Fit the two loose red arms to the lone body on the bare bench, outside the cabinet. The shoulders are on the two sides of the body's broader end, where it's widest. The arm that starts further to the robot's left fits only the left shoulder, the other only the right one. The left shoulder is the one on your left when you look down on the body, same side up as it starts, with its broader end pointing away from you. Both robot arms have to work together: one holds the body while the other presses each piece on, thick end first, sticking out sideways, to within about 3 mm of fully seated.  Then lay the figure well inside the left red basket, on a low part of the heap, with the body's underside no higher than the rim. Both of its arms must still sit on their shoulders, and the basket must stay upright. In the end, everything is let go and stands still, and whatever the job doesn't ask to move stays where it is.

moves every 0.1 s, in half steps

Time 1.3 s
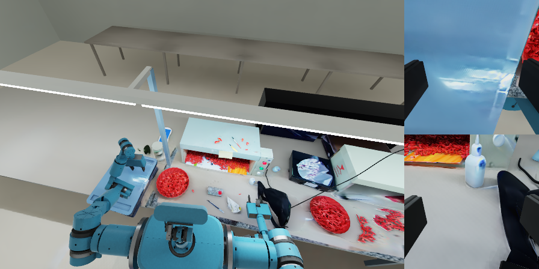C548 R606796371509538592600496492072e596778226 L399767406502600500600498491072e374750366

R493498508501500504500e502504507
R480498527499500515500e511514529
R457490551500500530500e522526560
R433478572498498542500e529534588
R411468588497494547500e536538618
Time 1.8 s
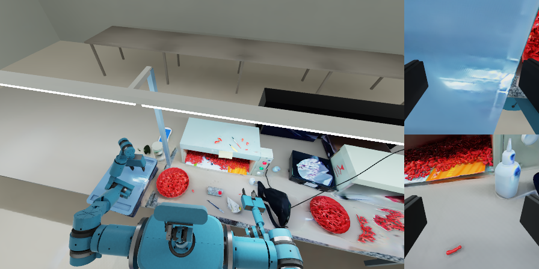C548 R594792384497539592597525493072e600784242 L399767406502600500600498491072e374750366

R393458590491490550500e541532639
R379454583485486550500e545522655
R373452569481484544500e546508663
R377454551475482536500e547490666
R391466528470484526500e545476661
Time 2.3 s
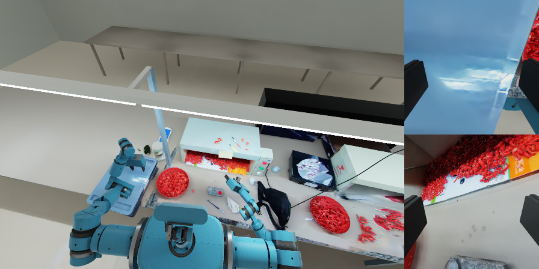C548 R560781401466549580578563495072e611787282 L399767406502600500600498491072e374750366

R415474513468488512500e542462650
R440482503469490504500e538452636
R466488495473494497500e533448613
R485494493477498492500e529452590
R498500493481500494500e520460564
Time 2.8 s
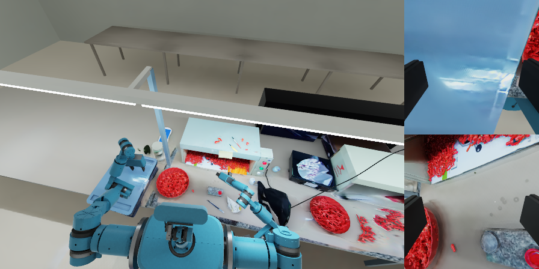C548 R546777400459566563576563483072e620776313 L399767406502600500600498491072e374750366

R505500498491502495500e514476534
R506504500e505492510
R504506499
R507506498
R507506498
R506506500
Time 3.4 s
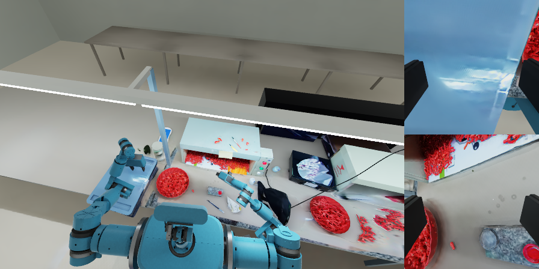C548 R546776400461568561577561481072e620773318 L399767406502600500600498491072e374750366

R504504501
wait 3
R482506496495498502500e492498510
R432520489484494505500e469490536
R373536476470490509500e438480565
R330544455459488507500e412466586
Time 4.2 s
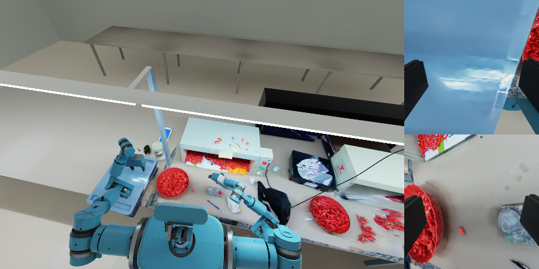C548 R527784395455577546575560474072e611769327 L399767406502600500600498491072e374750366

R311548434451490500500e388448599
R313542415450492491500e370428602
R336538404452496479500e360410596
R372532406460502467500e355398579
R408524416469510462500e361392560
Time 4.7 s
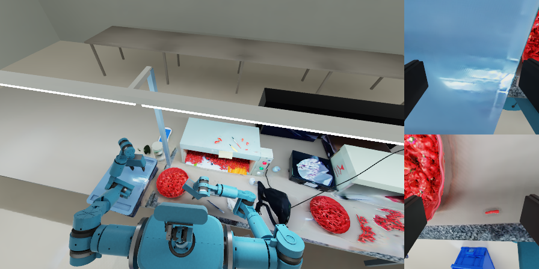C548 R486796371471595506583529451072e578749350 L399767406502600500600498491072e374750366

R441516431479516461500e375400538
R467506455489518463500e394414519
R484502471495514471500e421432509
R490500486501508485500e457462502
R498498495502504494500e485486501
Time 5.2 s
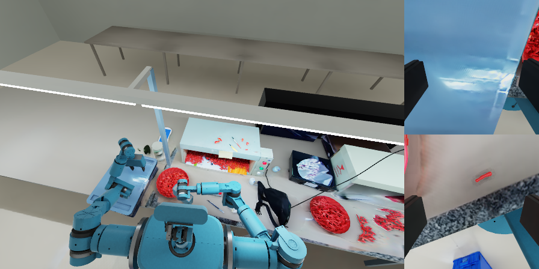C548 R479798361495600500580504440072e556731355 L399767406502600500600498491072e374750366

hold
hold
hold
hold
R500500500497538501460 L500500500500488500460
R500500500497576501460 L500500500500476500460
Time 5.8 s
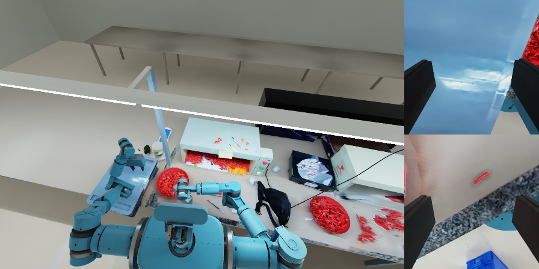C548 R480798361496600500570503429059e556731355 L399767406502600500600498495060e374750366

R498500499497584501460e491540476 L502500501498474499464
R499500497497584501474e492530480 L502500501498474499479e480492502
R498502495496584501489 L500500500500472500492e472490501
R500500500496584501500 L494500498499472502500
R500500500498544499500 L500500500500486500500
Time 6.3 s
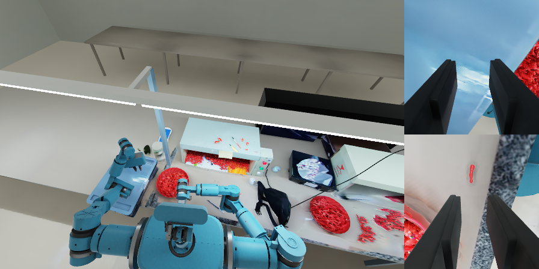C548 R480798361496600500492500400019e555736352 L399767406502600500597498523025e373750366

R498502499500506500500 Le492496499
R499500502 Le491496501
hold
hold
hold
R502528501499506497500e501506496
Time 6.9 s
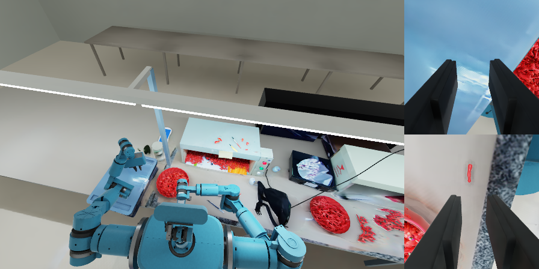C548 R480799361496600500490500401018e555736352 L399767406502600500597498523025e373750366

R507582504499516496500e499518489
R511592506500516494500e501522490
R512546502499508496500e500510494
R503508499
hold
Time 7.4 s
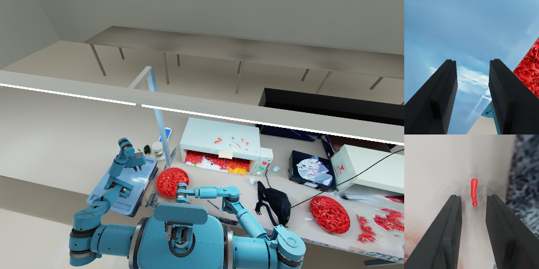C548 R481812362499600501482500402018e555738350 L399767406502600500597498523025e373750366

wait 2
R500506500
R501510498
R501506498
R500504500e496518488
R500504500e496522486
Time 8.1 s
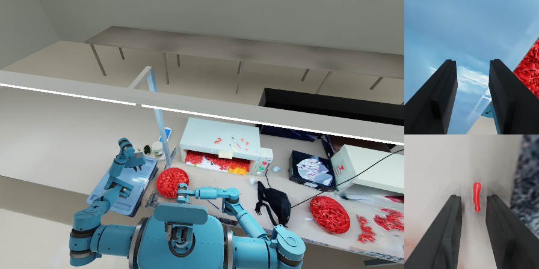C548 R481813362499600501481500402018e555741349 L399767406502600500597498523025e373750366

R501506498
R500504500
R500502500500502500482
R500502500500500500482
R500500500500500500494
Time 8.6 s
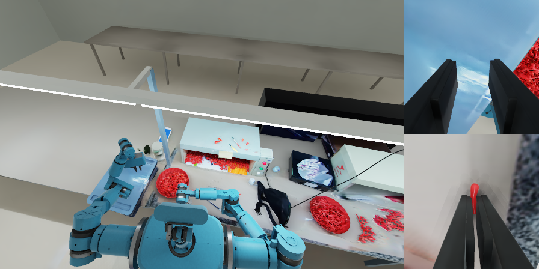C548 R481814362499600500481500402003e555742348 L399767406502600500597498523025e373750366

hold
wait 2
R500490500
R500480500
R501476498
R501476496e499504497
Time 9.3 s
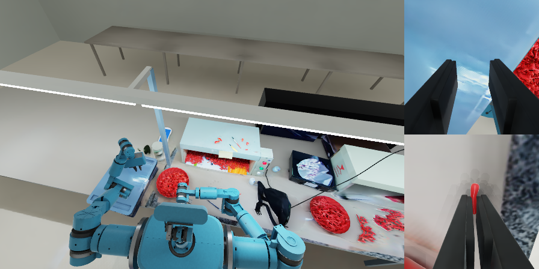C548 R482810361499600500480500402003e555741349 L399767406502600500597498523025e373750366

R501486498e498508493
hold
hold
hold
R503500503499504502498e510504501
R518498510494520511498e538516507
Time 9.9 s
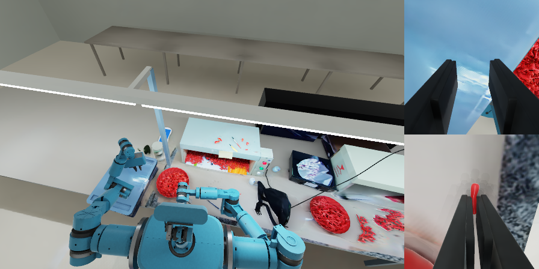C548 R482809361497600499477499403003e558743348 L399767406502600500597498523025e373750366

R537492523487540519498e575530509
R561484544483556526498e607540507
R582472557483570532498e634546497
R610462575483580532498e653548485
R632446585484584535498e662542471
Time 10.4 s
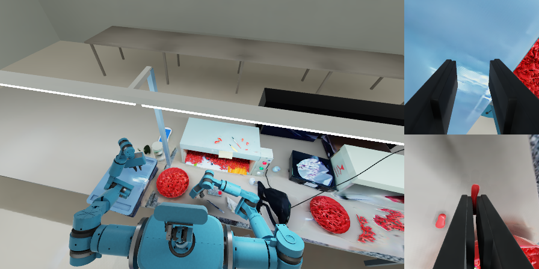C548 R502800376466594496428471436003e589753347 L399767406502600500597498523025e373750366

R653436590488586534498e665536455
R668430585492584531498e657526443
R664428571495574528498e637516439
R649436553499560523498e613508441
R623448536501546515498e586502451
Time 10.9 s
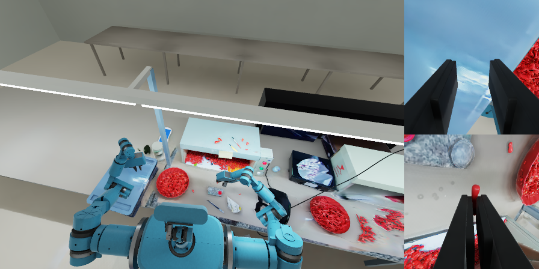C548 R539783393447583519415448491003e624759334 L399767406502600500597498523025e373750366

R575468517499528508498e548498470
R527488507499510502498e518498489
R506498502
hold
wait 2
L515504501e508500503
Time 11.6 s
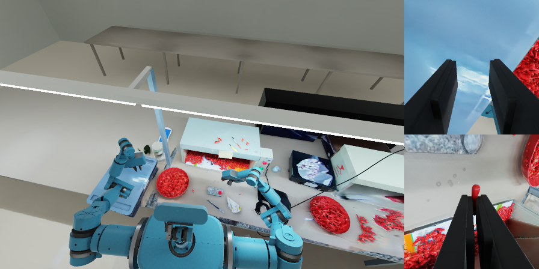C548 R549779396447581525416445502003e631759330 L399767406502600500597498523025e373750366

L556520504496498499500e527502507
L606538506492494499500e553504512
L650550500490492499500e578502514
L683560489490492499500e597502514
L705568475493492502500e611498510
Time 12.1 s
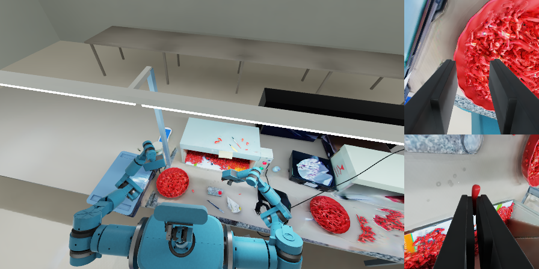C548 R549779396447581525416445502003e631759330 L437780405504600493595499531025e391750369

L712568456496492505500e618492506
L703562442500490506500e621486499
L689556435504490506500e618482494
L664546433507492504500e606480487
L632536441509494503500e589480486
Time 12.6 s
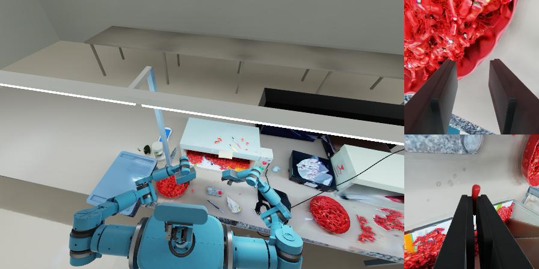C548 R549779396447581525416445502003e631759330 L487796390500600496591501541025e420747368

L595524456508494503500e566484487
L553514476506496502500e539488492
L520504490e514496496
hold
hold
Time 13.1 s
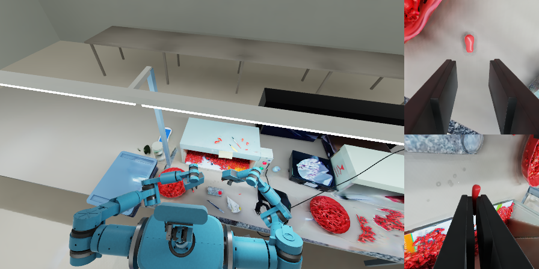C548 R549779396447581525416445502003e631759330 L497798385500600500590500543025e429746366

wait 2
L499528502500498500500e501522485
L497584501500494500500e503562454
L494594494498494499500e501568448
L493548489e499534472
L498510495
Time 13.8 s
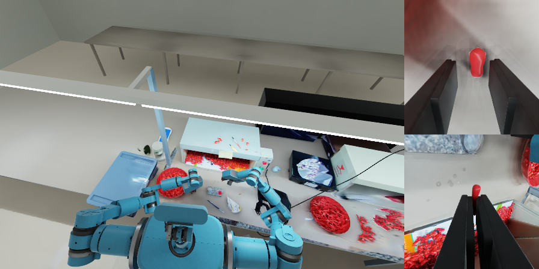C548 R549779396447581525416445502003e631759330 L496813385499600499588501547025e429755359

hold
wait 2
L504504499
L507508498500504500500
L503506497
L500504500e513516479
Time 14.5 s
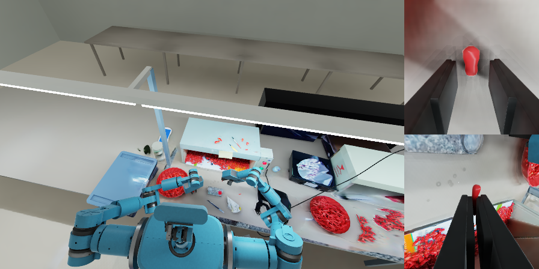C548 R549779396447581525416445502003e631759330 L497813386500600500589500545025e429755358

L500504500e515518475
L504506495
L501504498500500500476
L500500500500500500476
L500500500500500500489
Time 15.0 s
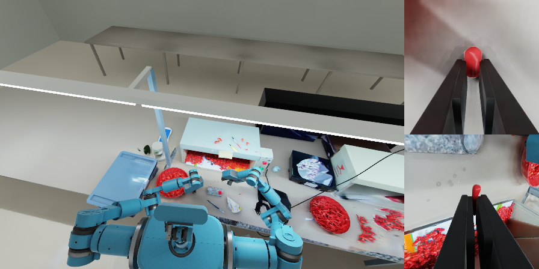C548 R549779396447581525416445502003e631759330 L497814385500600500589500545009e431757356

L500502500500500500492
L500500500500500500492
L500500500500500500492
L500490500
L500480500
L502476501500516500492
L504476499500532500492
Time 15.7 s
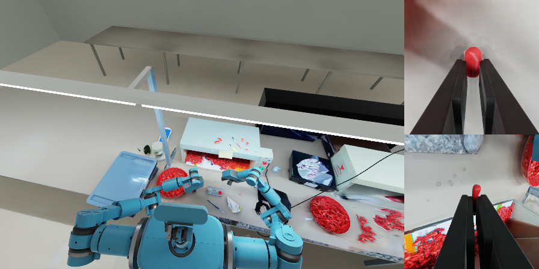C548 R549779396447581525416445502003e631759330 L497811385500600499593501537009e431756357

L506476500502536501492e509490505
L506476500502536501492e510492501
L508476496498536499492
L505476498500536500492
L504486501500558500492
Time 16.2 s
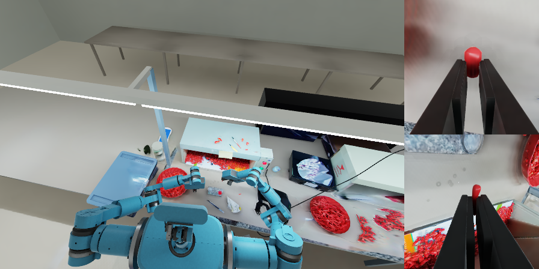C548 R549779396447581525416445502003e631759330 L499804384499600499600501498009e432752360

L501498503500582500492
L496498505502584501492e492494510
L497500503502584501492e497500501
L502500501501584498492
L500500500500584500492
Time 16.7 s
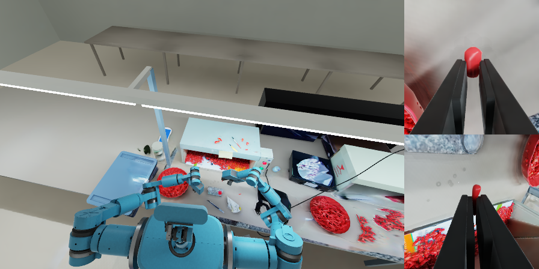C548 R549779396447581525416445502003e631759330 L500804384500600500565501424009e430748364

L497498501499586502492e499494504
L499498504500586500492e503502497
L500502500500582500492
L500500500500584500492
L499500502500546500492e501504496
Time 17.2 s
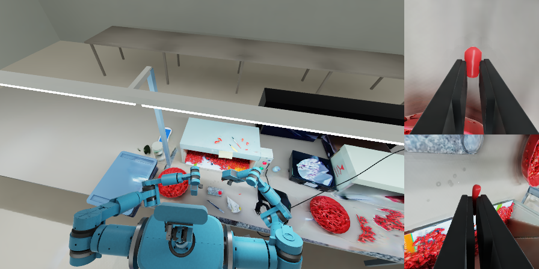C548 R549779396447581525416445502003e631759330 L500804384500600501493501400009e429746366

Le503510492
hold
hold
hold
L503502499499502497492e496504501
L515506493494508487492e485508501
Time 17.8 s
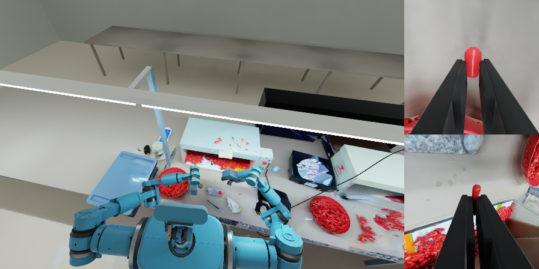C548 R549779396447581525416445502003e631759330 L501804384502600500488500401009e428747365

L530510485488516475492e472516501
L540510482483522464492e460522499
L550500483484524454492e452526498
L554484491488522447492e446526498
L554468502492520442492e442526497
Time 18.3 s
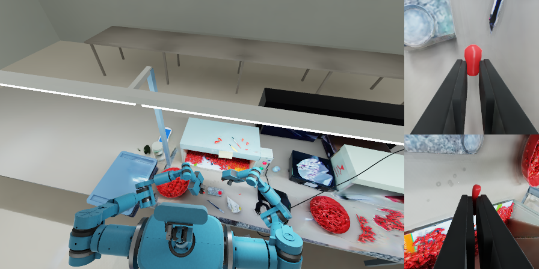C548 R549779396447581525416445502003e631759330 L515802380541589482465498406009e417753365

L548454514497516442492e441526495
L538444526502510444492e443524493
L526440534507504449492e446522492
L514446539510500457492e454518493
L505458534508498469493e464512494
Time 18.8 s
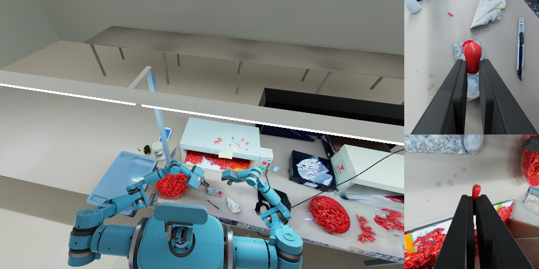C548 R549779396447581525416445502003e631759330 L523787387577561482462521410009e403758363

L499476521503498484493e480506495
L497492508e492504497
hold
hold
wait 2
R456502506e467506516
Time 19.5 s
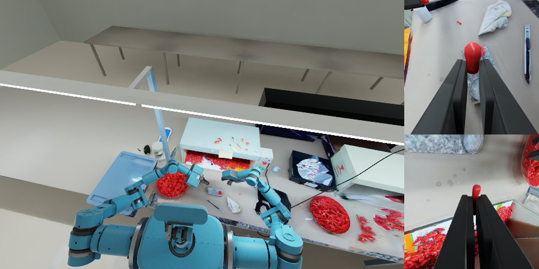C548 R547780396448581525416445502003e629759331 L523785389580558483463523410009e401759363

R371502513e405508548
R351496509e392504550
R422494499e444502523
R482498498
hold
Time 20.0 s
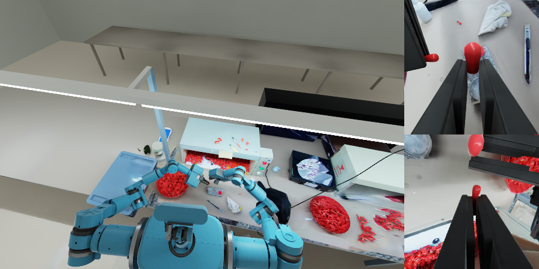C548 R526779397447581525417445501003e614760338 L523785389580558483463523410009e401759363

hold
hold
R501502496e504504495
R506504489e506508489
R506506489e508508488
R502504494e504504493
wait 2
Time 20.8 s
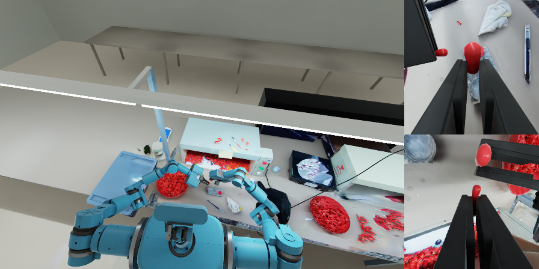C548 R527780396447581525417445501003e615761337 L523785389580558483463523410009e401759363

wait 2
R501500498
R499500496
R498500495
R498500495
R498500495
R499500496
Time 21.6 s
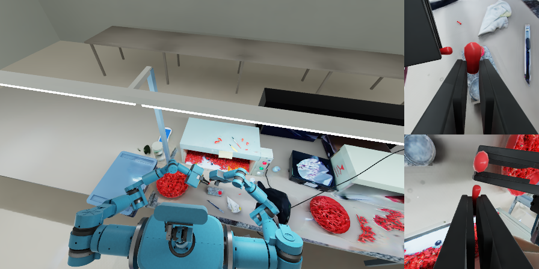C548 R527780395447581526417445502003e615761337 L523785389580558483463523410009e401759363

R499500496
R498502495
R498500495
R499500496
R499500496
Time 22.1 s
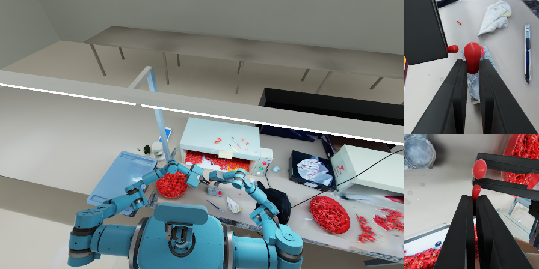C548 R527780393447581526417445502003e614762336 L523785389580558483463523410009e401759363

R498500493
R499500496
hold
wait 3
R498500499500500500516
R500500500500500500516
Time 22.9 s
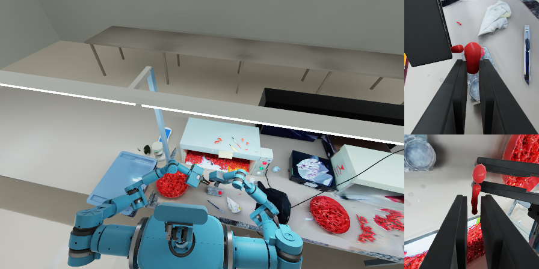C548 R527780393447581526417445502014e615762336 L523784389580558482463523410009e401759363

R500502500500500500508
hold
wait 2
R507490498
R513480498
R515476501
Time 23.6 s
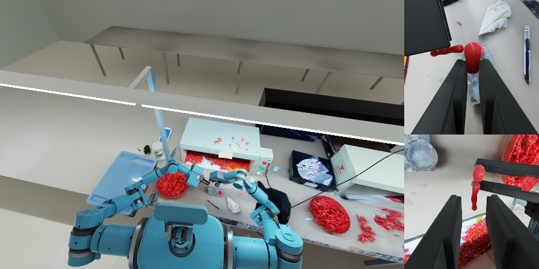C548 R528778392447581525416445501018e615761336 L523784389580558482463523410009e401759363

R511482499
R504492499
hold
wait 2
R509506503498506499500e501502496
R535516508489518494500e500506494
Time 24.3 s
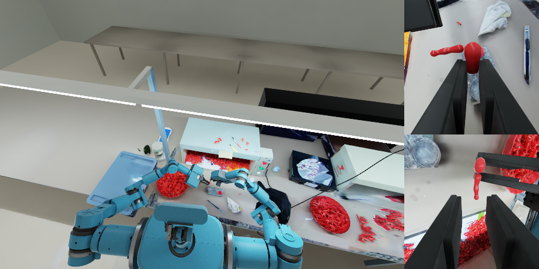C548 R531777393449582526416446506018e616760337 L523784389580558482463523410009e401759363

R569528513480534489500e498508495
R595536513473550487500e499510491
R616544506468560483500e498512489
R631546494467568480500e496514488
R635542481465572480500e496516486
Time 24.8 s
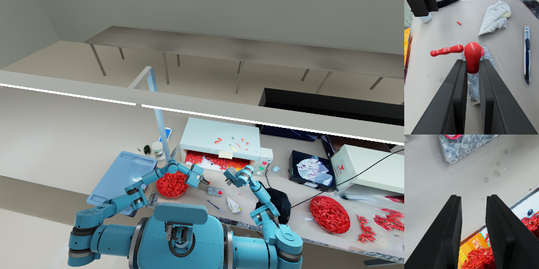C548 R558786395474594522426466558018e616763335 L523784389580558482463523410009e401759363

R629536464465570480500e496514488
R614528456468566481500e496514488
R596522454474558483500e496512488
R568514462481544487500e497510490
R537508477488524492500e499504496
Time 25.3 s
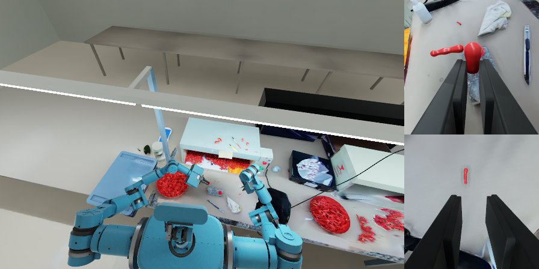C548 R587794384499600503470497595018e615766332 L523784389580558482463523410009e401759363

R513502492497508497500e501502498
hold
hold
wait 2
R499510502e509498499
R496532507e533494490
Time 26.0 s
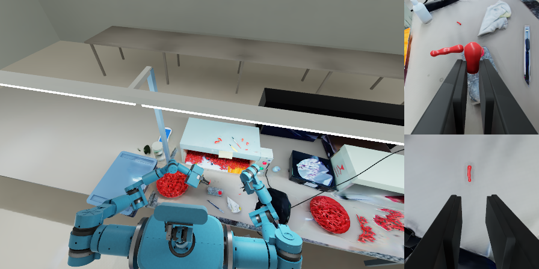C548 R588796384500600501473499596018e617766331 L523784389580558482463523410009e401759363

R496558507503502499500e555488483
R499576497501504498500e563486475
R501576485496504499500e556486477
R505552485e537490485
R504520493e515496493
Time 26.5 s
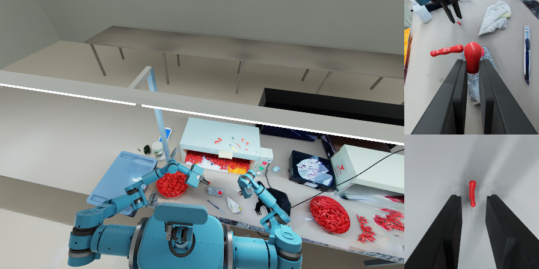C548 R587812383500600501476499597018e629763326 L523784389580558482463523410009e401759363

R503504499
hold
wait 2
R500506500
R499510502
R499508502
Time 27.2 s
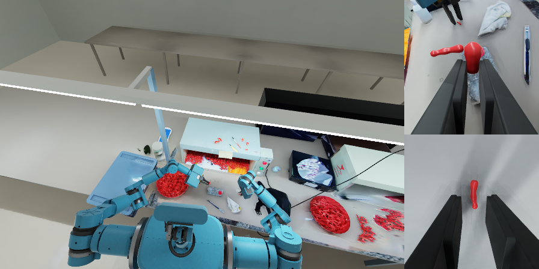C548 R587813383500600501476499597018e629763326 L523784389580558482463523410009e401759363

R500504500
R500504500
R500504500
R500504500
R500504500500502500482
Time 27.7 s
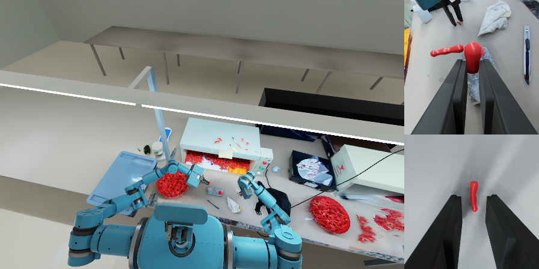C548 R587814383500600501476499597018e629764325 L523784389580558482463523410009e401759363

R500502500500502500482
R500500500500500500494
hold
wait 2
R500490500
R500480500
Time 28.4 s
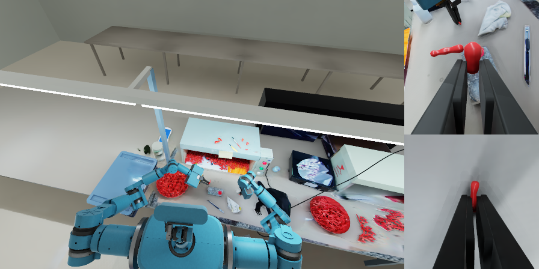C548 R588814383501600500476500597003e630763326 L523784389580558482463523410009e401759363

R502476501500484500497
R504476501500466500497
R504486501500438500498
R502496501500412500498
R504498501500408500498
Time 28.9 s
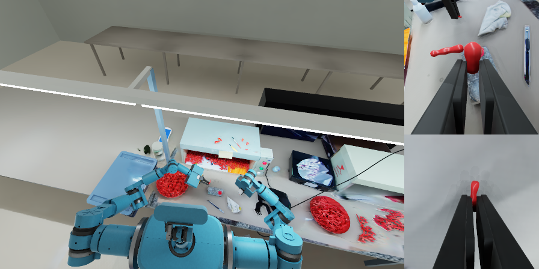C548 R587810382500600500427500569003e634758328 L523784389580558482463523410009e401759363

R504500501500406500498
R504500501501406498498
R503500499501408498498
R502498501500408500498
R504498501500406500498
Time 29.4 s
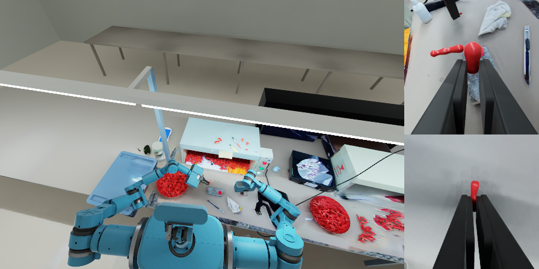C548 R588810382500600500400500492003e640751331 L523784389580558482463523410009e401759363

R502500501500406500498
R502500501500408500498
R504498501500408500498
R502498501500408500498
R502500501501408498498e506492502
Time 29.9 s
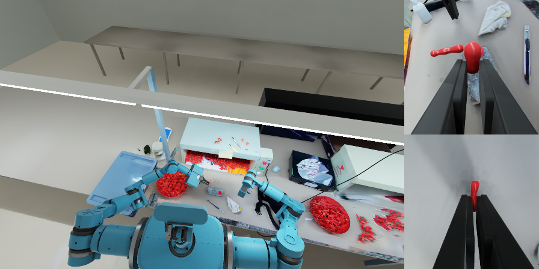C548 R589810382499600500455500410003e644744333 L523784389580558482463523410009e401759363

R502500501501406498498e504496501
R499498502500408500498
R501500498500408500498
R502500501500406500498
R502500501500408500498e503498499
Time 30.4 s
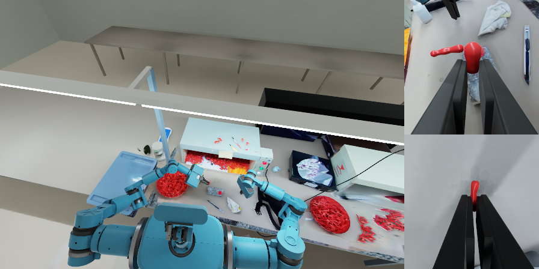C548 R589810382499600500537500407003e645740335 L523784389580558482463523410009e401759363

R502498501500450500498e499508496
R498500499500494500498
hold
hold
hold
R485496501501494504498e499498502
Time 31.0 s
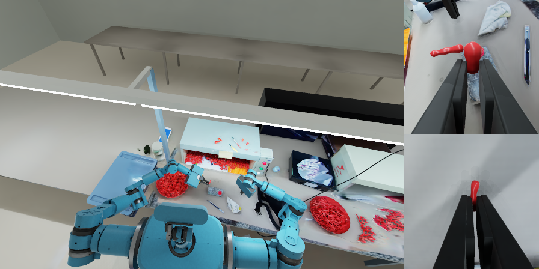C548 R589810383499600500557501418003e645740335 L523784389580558482463523410009e401759363

R439484507505476516498e494492511
R386468506509456529498e488486521
R348450499512440538498e481480530
R327432488517432544498e478474535
R322418475521432545498e477470537
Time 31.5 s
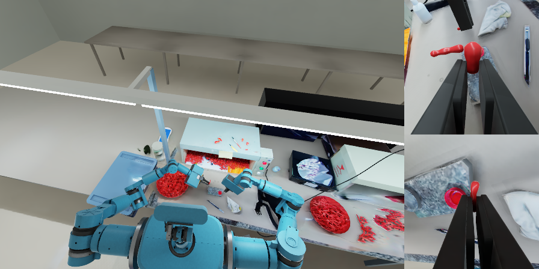C548 R556799382469595503583528451003e642737340 L523784389580558482463523410009e401759363

R335412463524436542498e476470534
R363418455521444537498e480474529
R400434460516458529498e484480522
R441458474511476518498e492486512
R480486491504492506498e499494504
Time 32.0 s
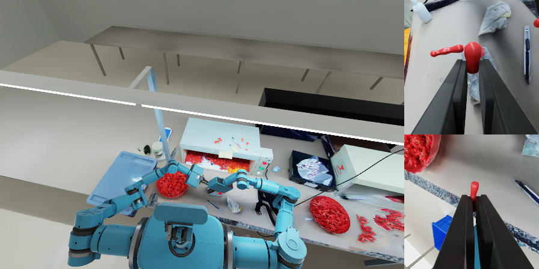C548 R523780372441581497581559499003e636730347 L523784389580558482463523410009e401759363

hold
hold
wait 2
R502502511e499498502
R505504535e496494507
R505504540e494494506
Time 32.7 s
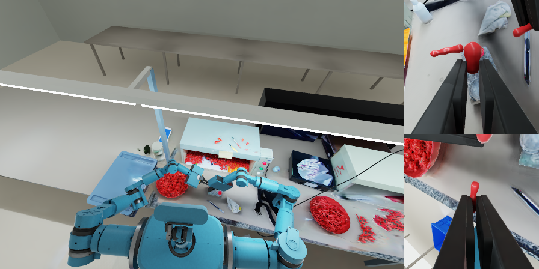C548 R524781377441581497581559499003e636730348 L523784389580558482463523410009e401759363

R504502520e497498503
hold
hold
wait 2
R501500503
R501500504
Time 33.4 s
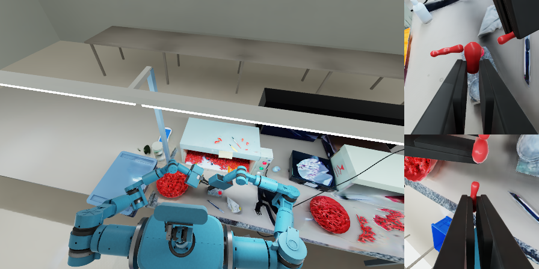C548 R524781378441581497581559498003e635730348 L523784389580558482463523410009e401759363

R501500504e488534492
R500500506e483546488
R495500502
R499500502
R501500504e486532491
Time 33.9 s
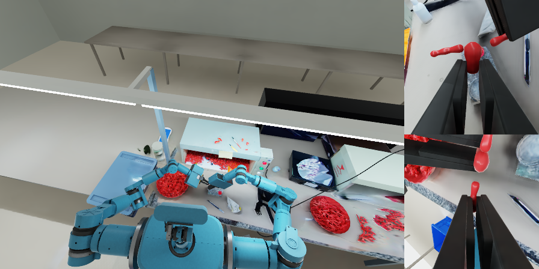C548 R524780380442581497581558499003e633735347 L523784389580557483464523410009e401759363

R500500506e479542488
R495498502
R499502504
R501500504
Re488522492
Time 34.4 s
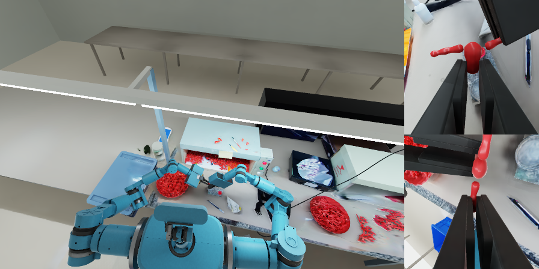C548 R524781381442581497581558499003e630740346 L523784389580557483464524410009e401759363

Re488524492
hold
hold
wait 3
R501500503
R501500504
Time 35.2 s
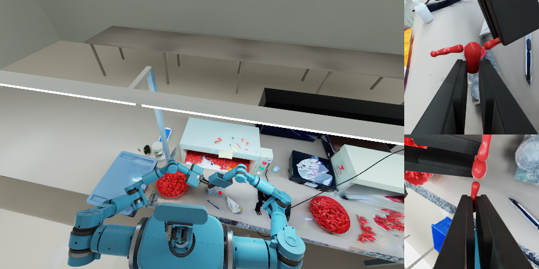C548 R524780381441581497581559499003e628743345 L523784389580557483464524410009e401759363

R501500504
Re489518494
Re489518494
hold
hold
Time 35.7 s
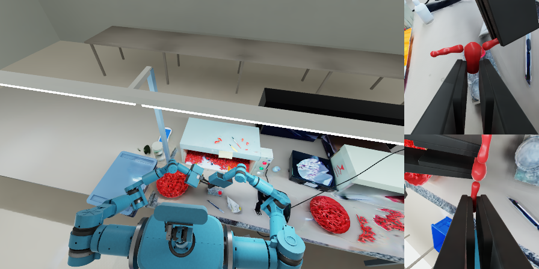C548 R524780381442581497581558499003e627745345 L523784389580557483464524410009e401759363

hold
hold
hold
R502500501500500500516
R502500501500500500516
R500500500500500500508
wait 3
R507490498
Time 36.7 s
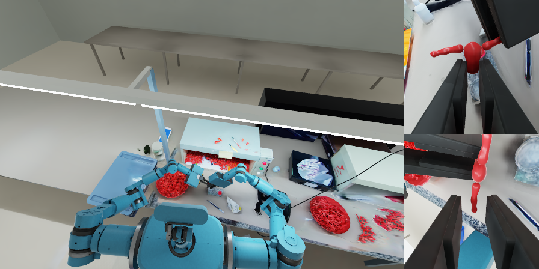C548 R524780381441581497581559499018e627745345 L523784389580557483464524410009e401759363

R514480496
R516478497
R511484498e494514494
R504492499e489518494
R496496499
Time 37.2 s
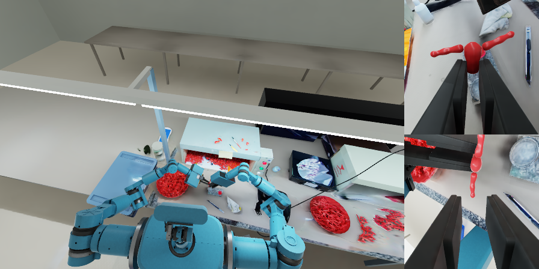C548 R527776381441581497581558499018e628746344 L523784389580557483464524410009e401758363

hold
hold
L485508501502500507493e494494506
L441528507502502526493e475472525
L381548521502502549493e455446546
L325550544506496570493e440420558
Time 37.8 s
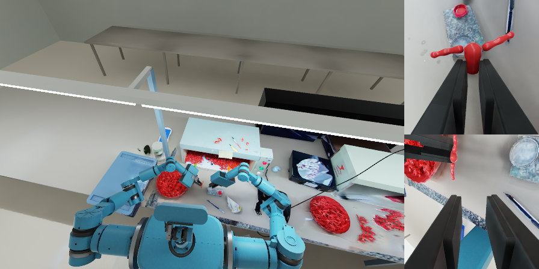C548 R527776381441581497581558499018e628746344 L504793392561578483458513410009e394751369

L280534569511486580493e431404559
L262510579515478579493e429398552
L271484578516474571493e433402541
L311468565515476556492e449420527
L385470541510484533492e470450515
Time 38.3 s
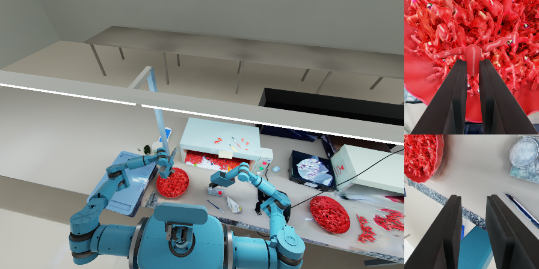C548 R527776381441581497581558499018e628746344 L449792409504600499473500404009e378729380

L457486515504494512492e490480505
L495498502
hold
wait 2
L501528503e504518495
L503580503e508552482
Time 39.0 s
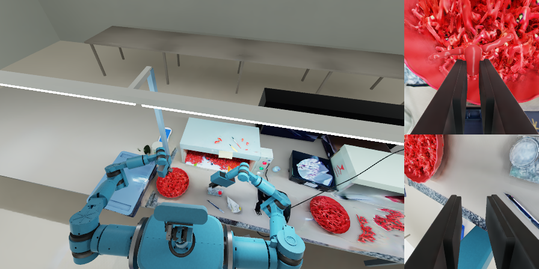C548 R527776381441581497581558499018e628746344 L445793411501600502475502403009e377727380

L501590496e510558478
L500546494e506530487
L501510496
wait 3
L500502500
L500504500
L500504500e513536486
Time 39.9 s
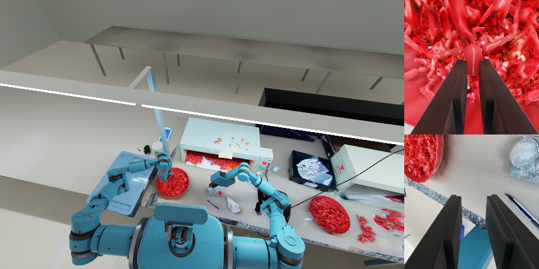C548 R527776381441581497581558499018e628746344 L445805411500600501475501403009e378736377

L500504500e518546479
L506508496
L501508496
Le510522489
Le511520491
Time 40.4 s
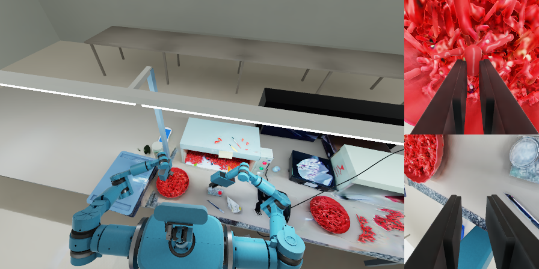C548 R527776381442581497581558499018e628746344 L445805411500600502475502403009e381743374

L504502499
hold
hold
hold
L500500500500500500514
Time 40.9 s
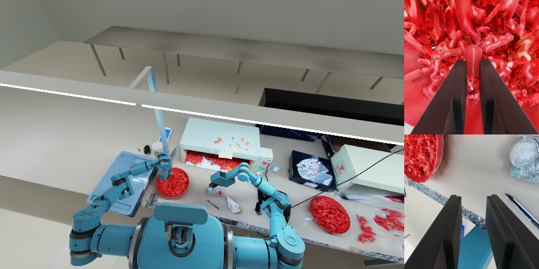C548 R527776381442581497581558499018e628746344 L446805411500600502475502403012e381743373

L500500500500500500510
hold
hold
hold
hold
L500488500
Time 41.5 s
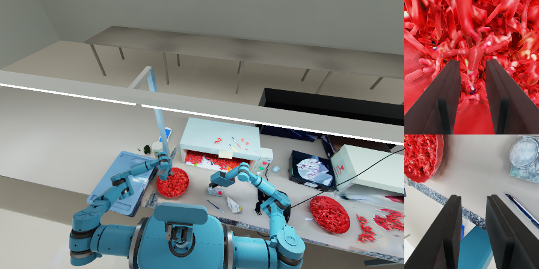C548 R527776381442581497581558499018e628746344 L446805411500600502475502403019e382744373

L500476500
L500472500e520518492
L502472501e525526488
L505484498
L503482499
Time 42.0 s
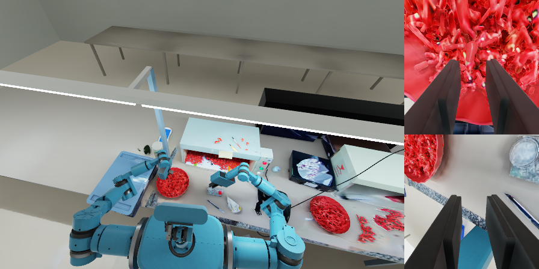C548 R527776381441581497581558499018e628746344 L445800410500600501475501403019e385746372

L500474500e518506498
L501472503e523510495
L506472502
L503482499
L500494500
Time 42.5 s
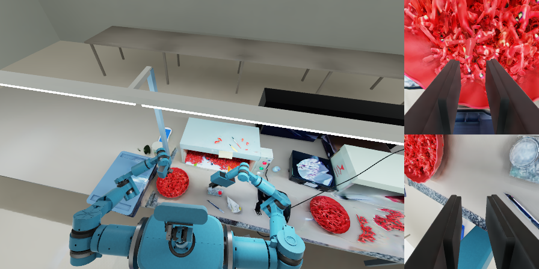C548 R527776381441581497581558499018e628746344 L445794410500600501475501403019e387746372

hold
hold
hold
hold
hold
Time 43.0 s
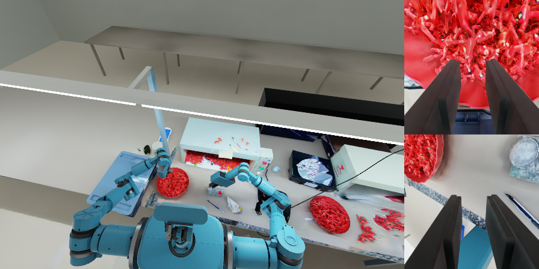C548 R527776381441581497581558499018e628746344 L445794410500600501475501403019e387746372

hold
hold
hold
hold
hold
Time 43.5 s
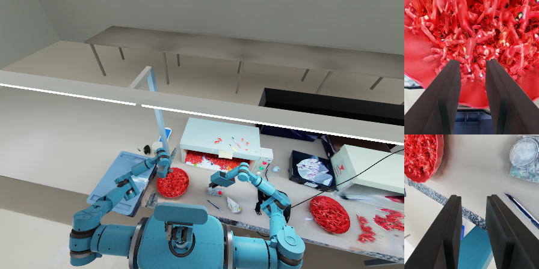C548 R527776381441581497581558499018e628746344 L445794410500600501475501403019e387746372

hold
hold
hold
hold
hold
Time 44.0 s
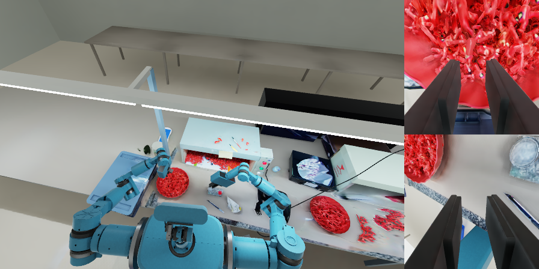C548 R527776381442581497581558499018e628746344 L445794410500600501475501403019e387746372

done
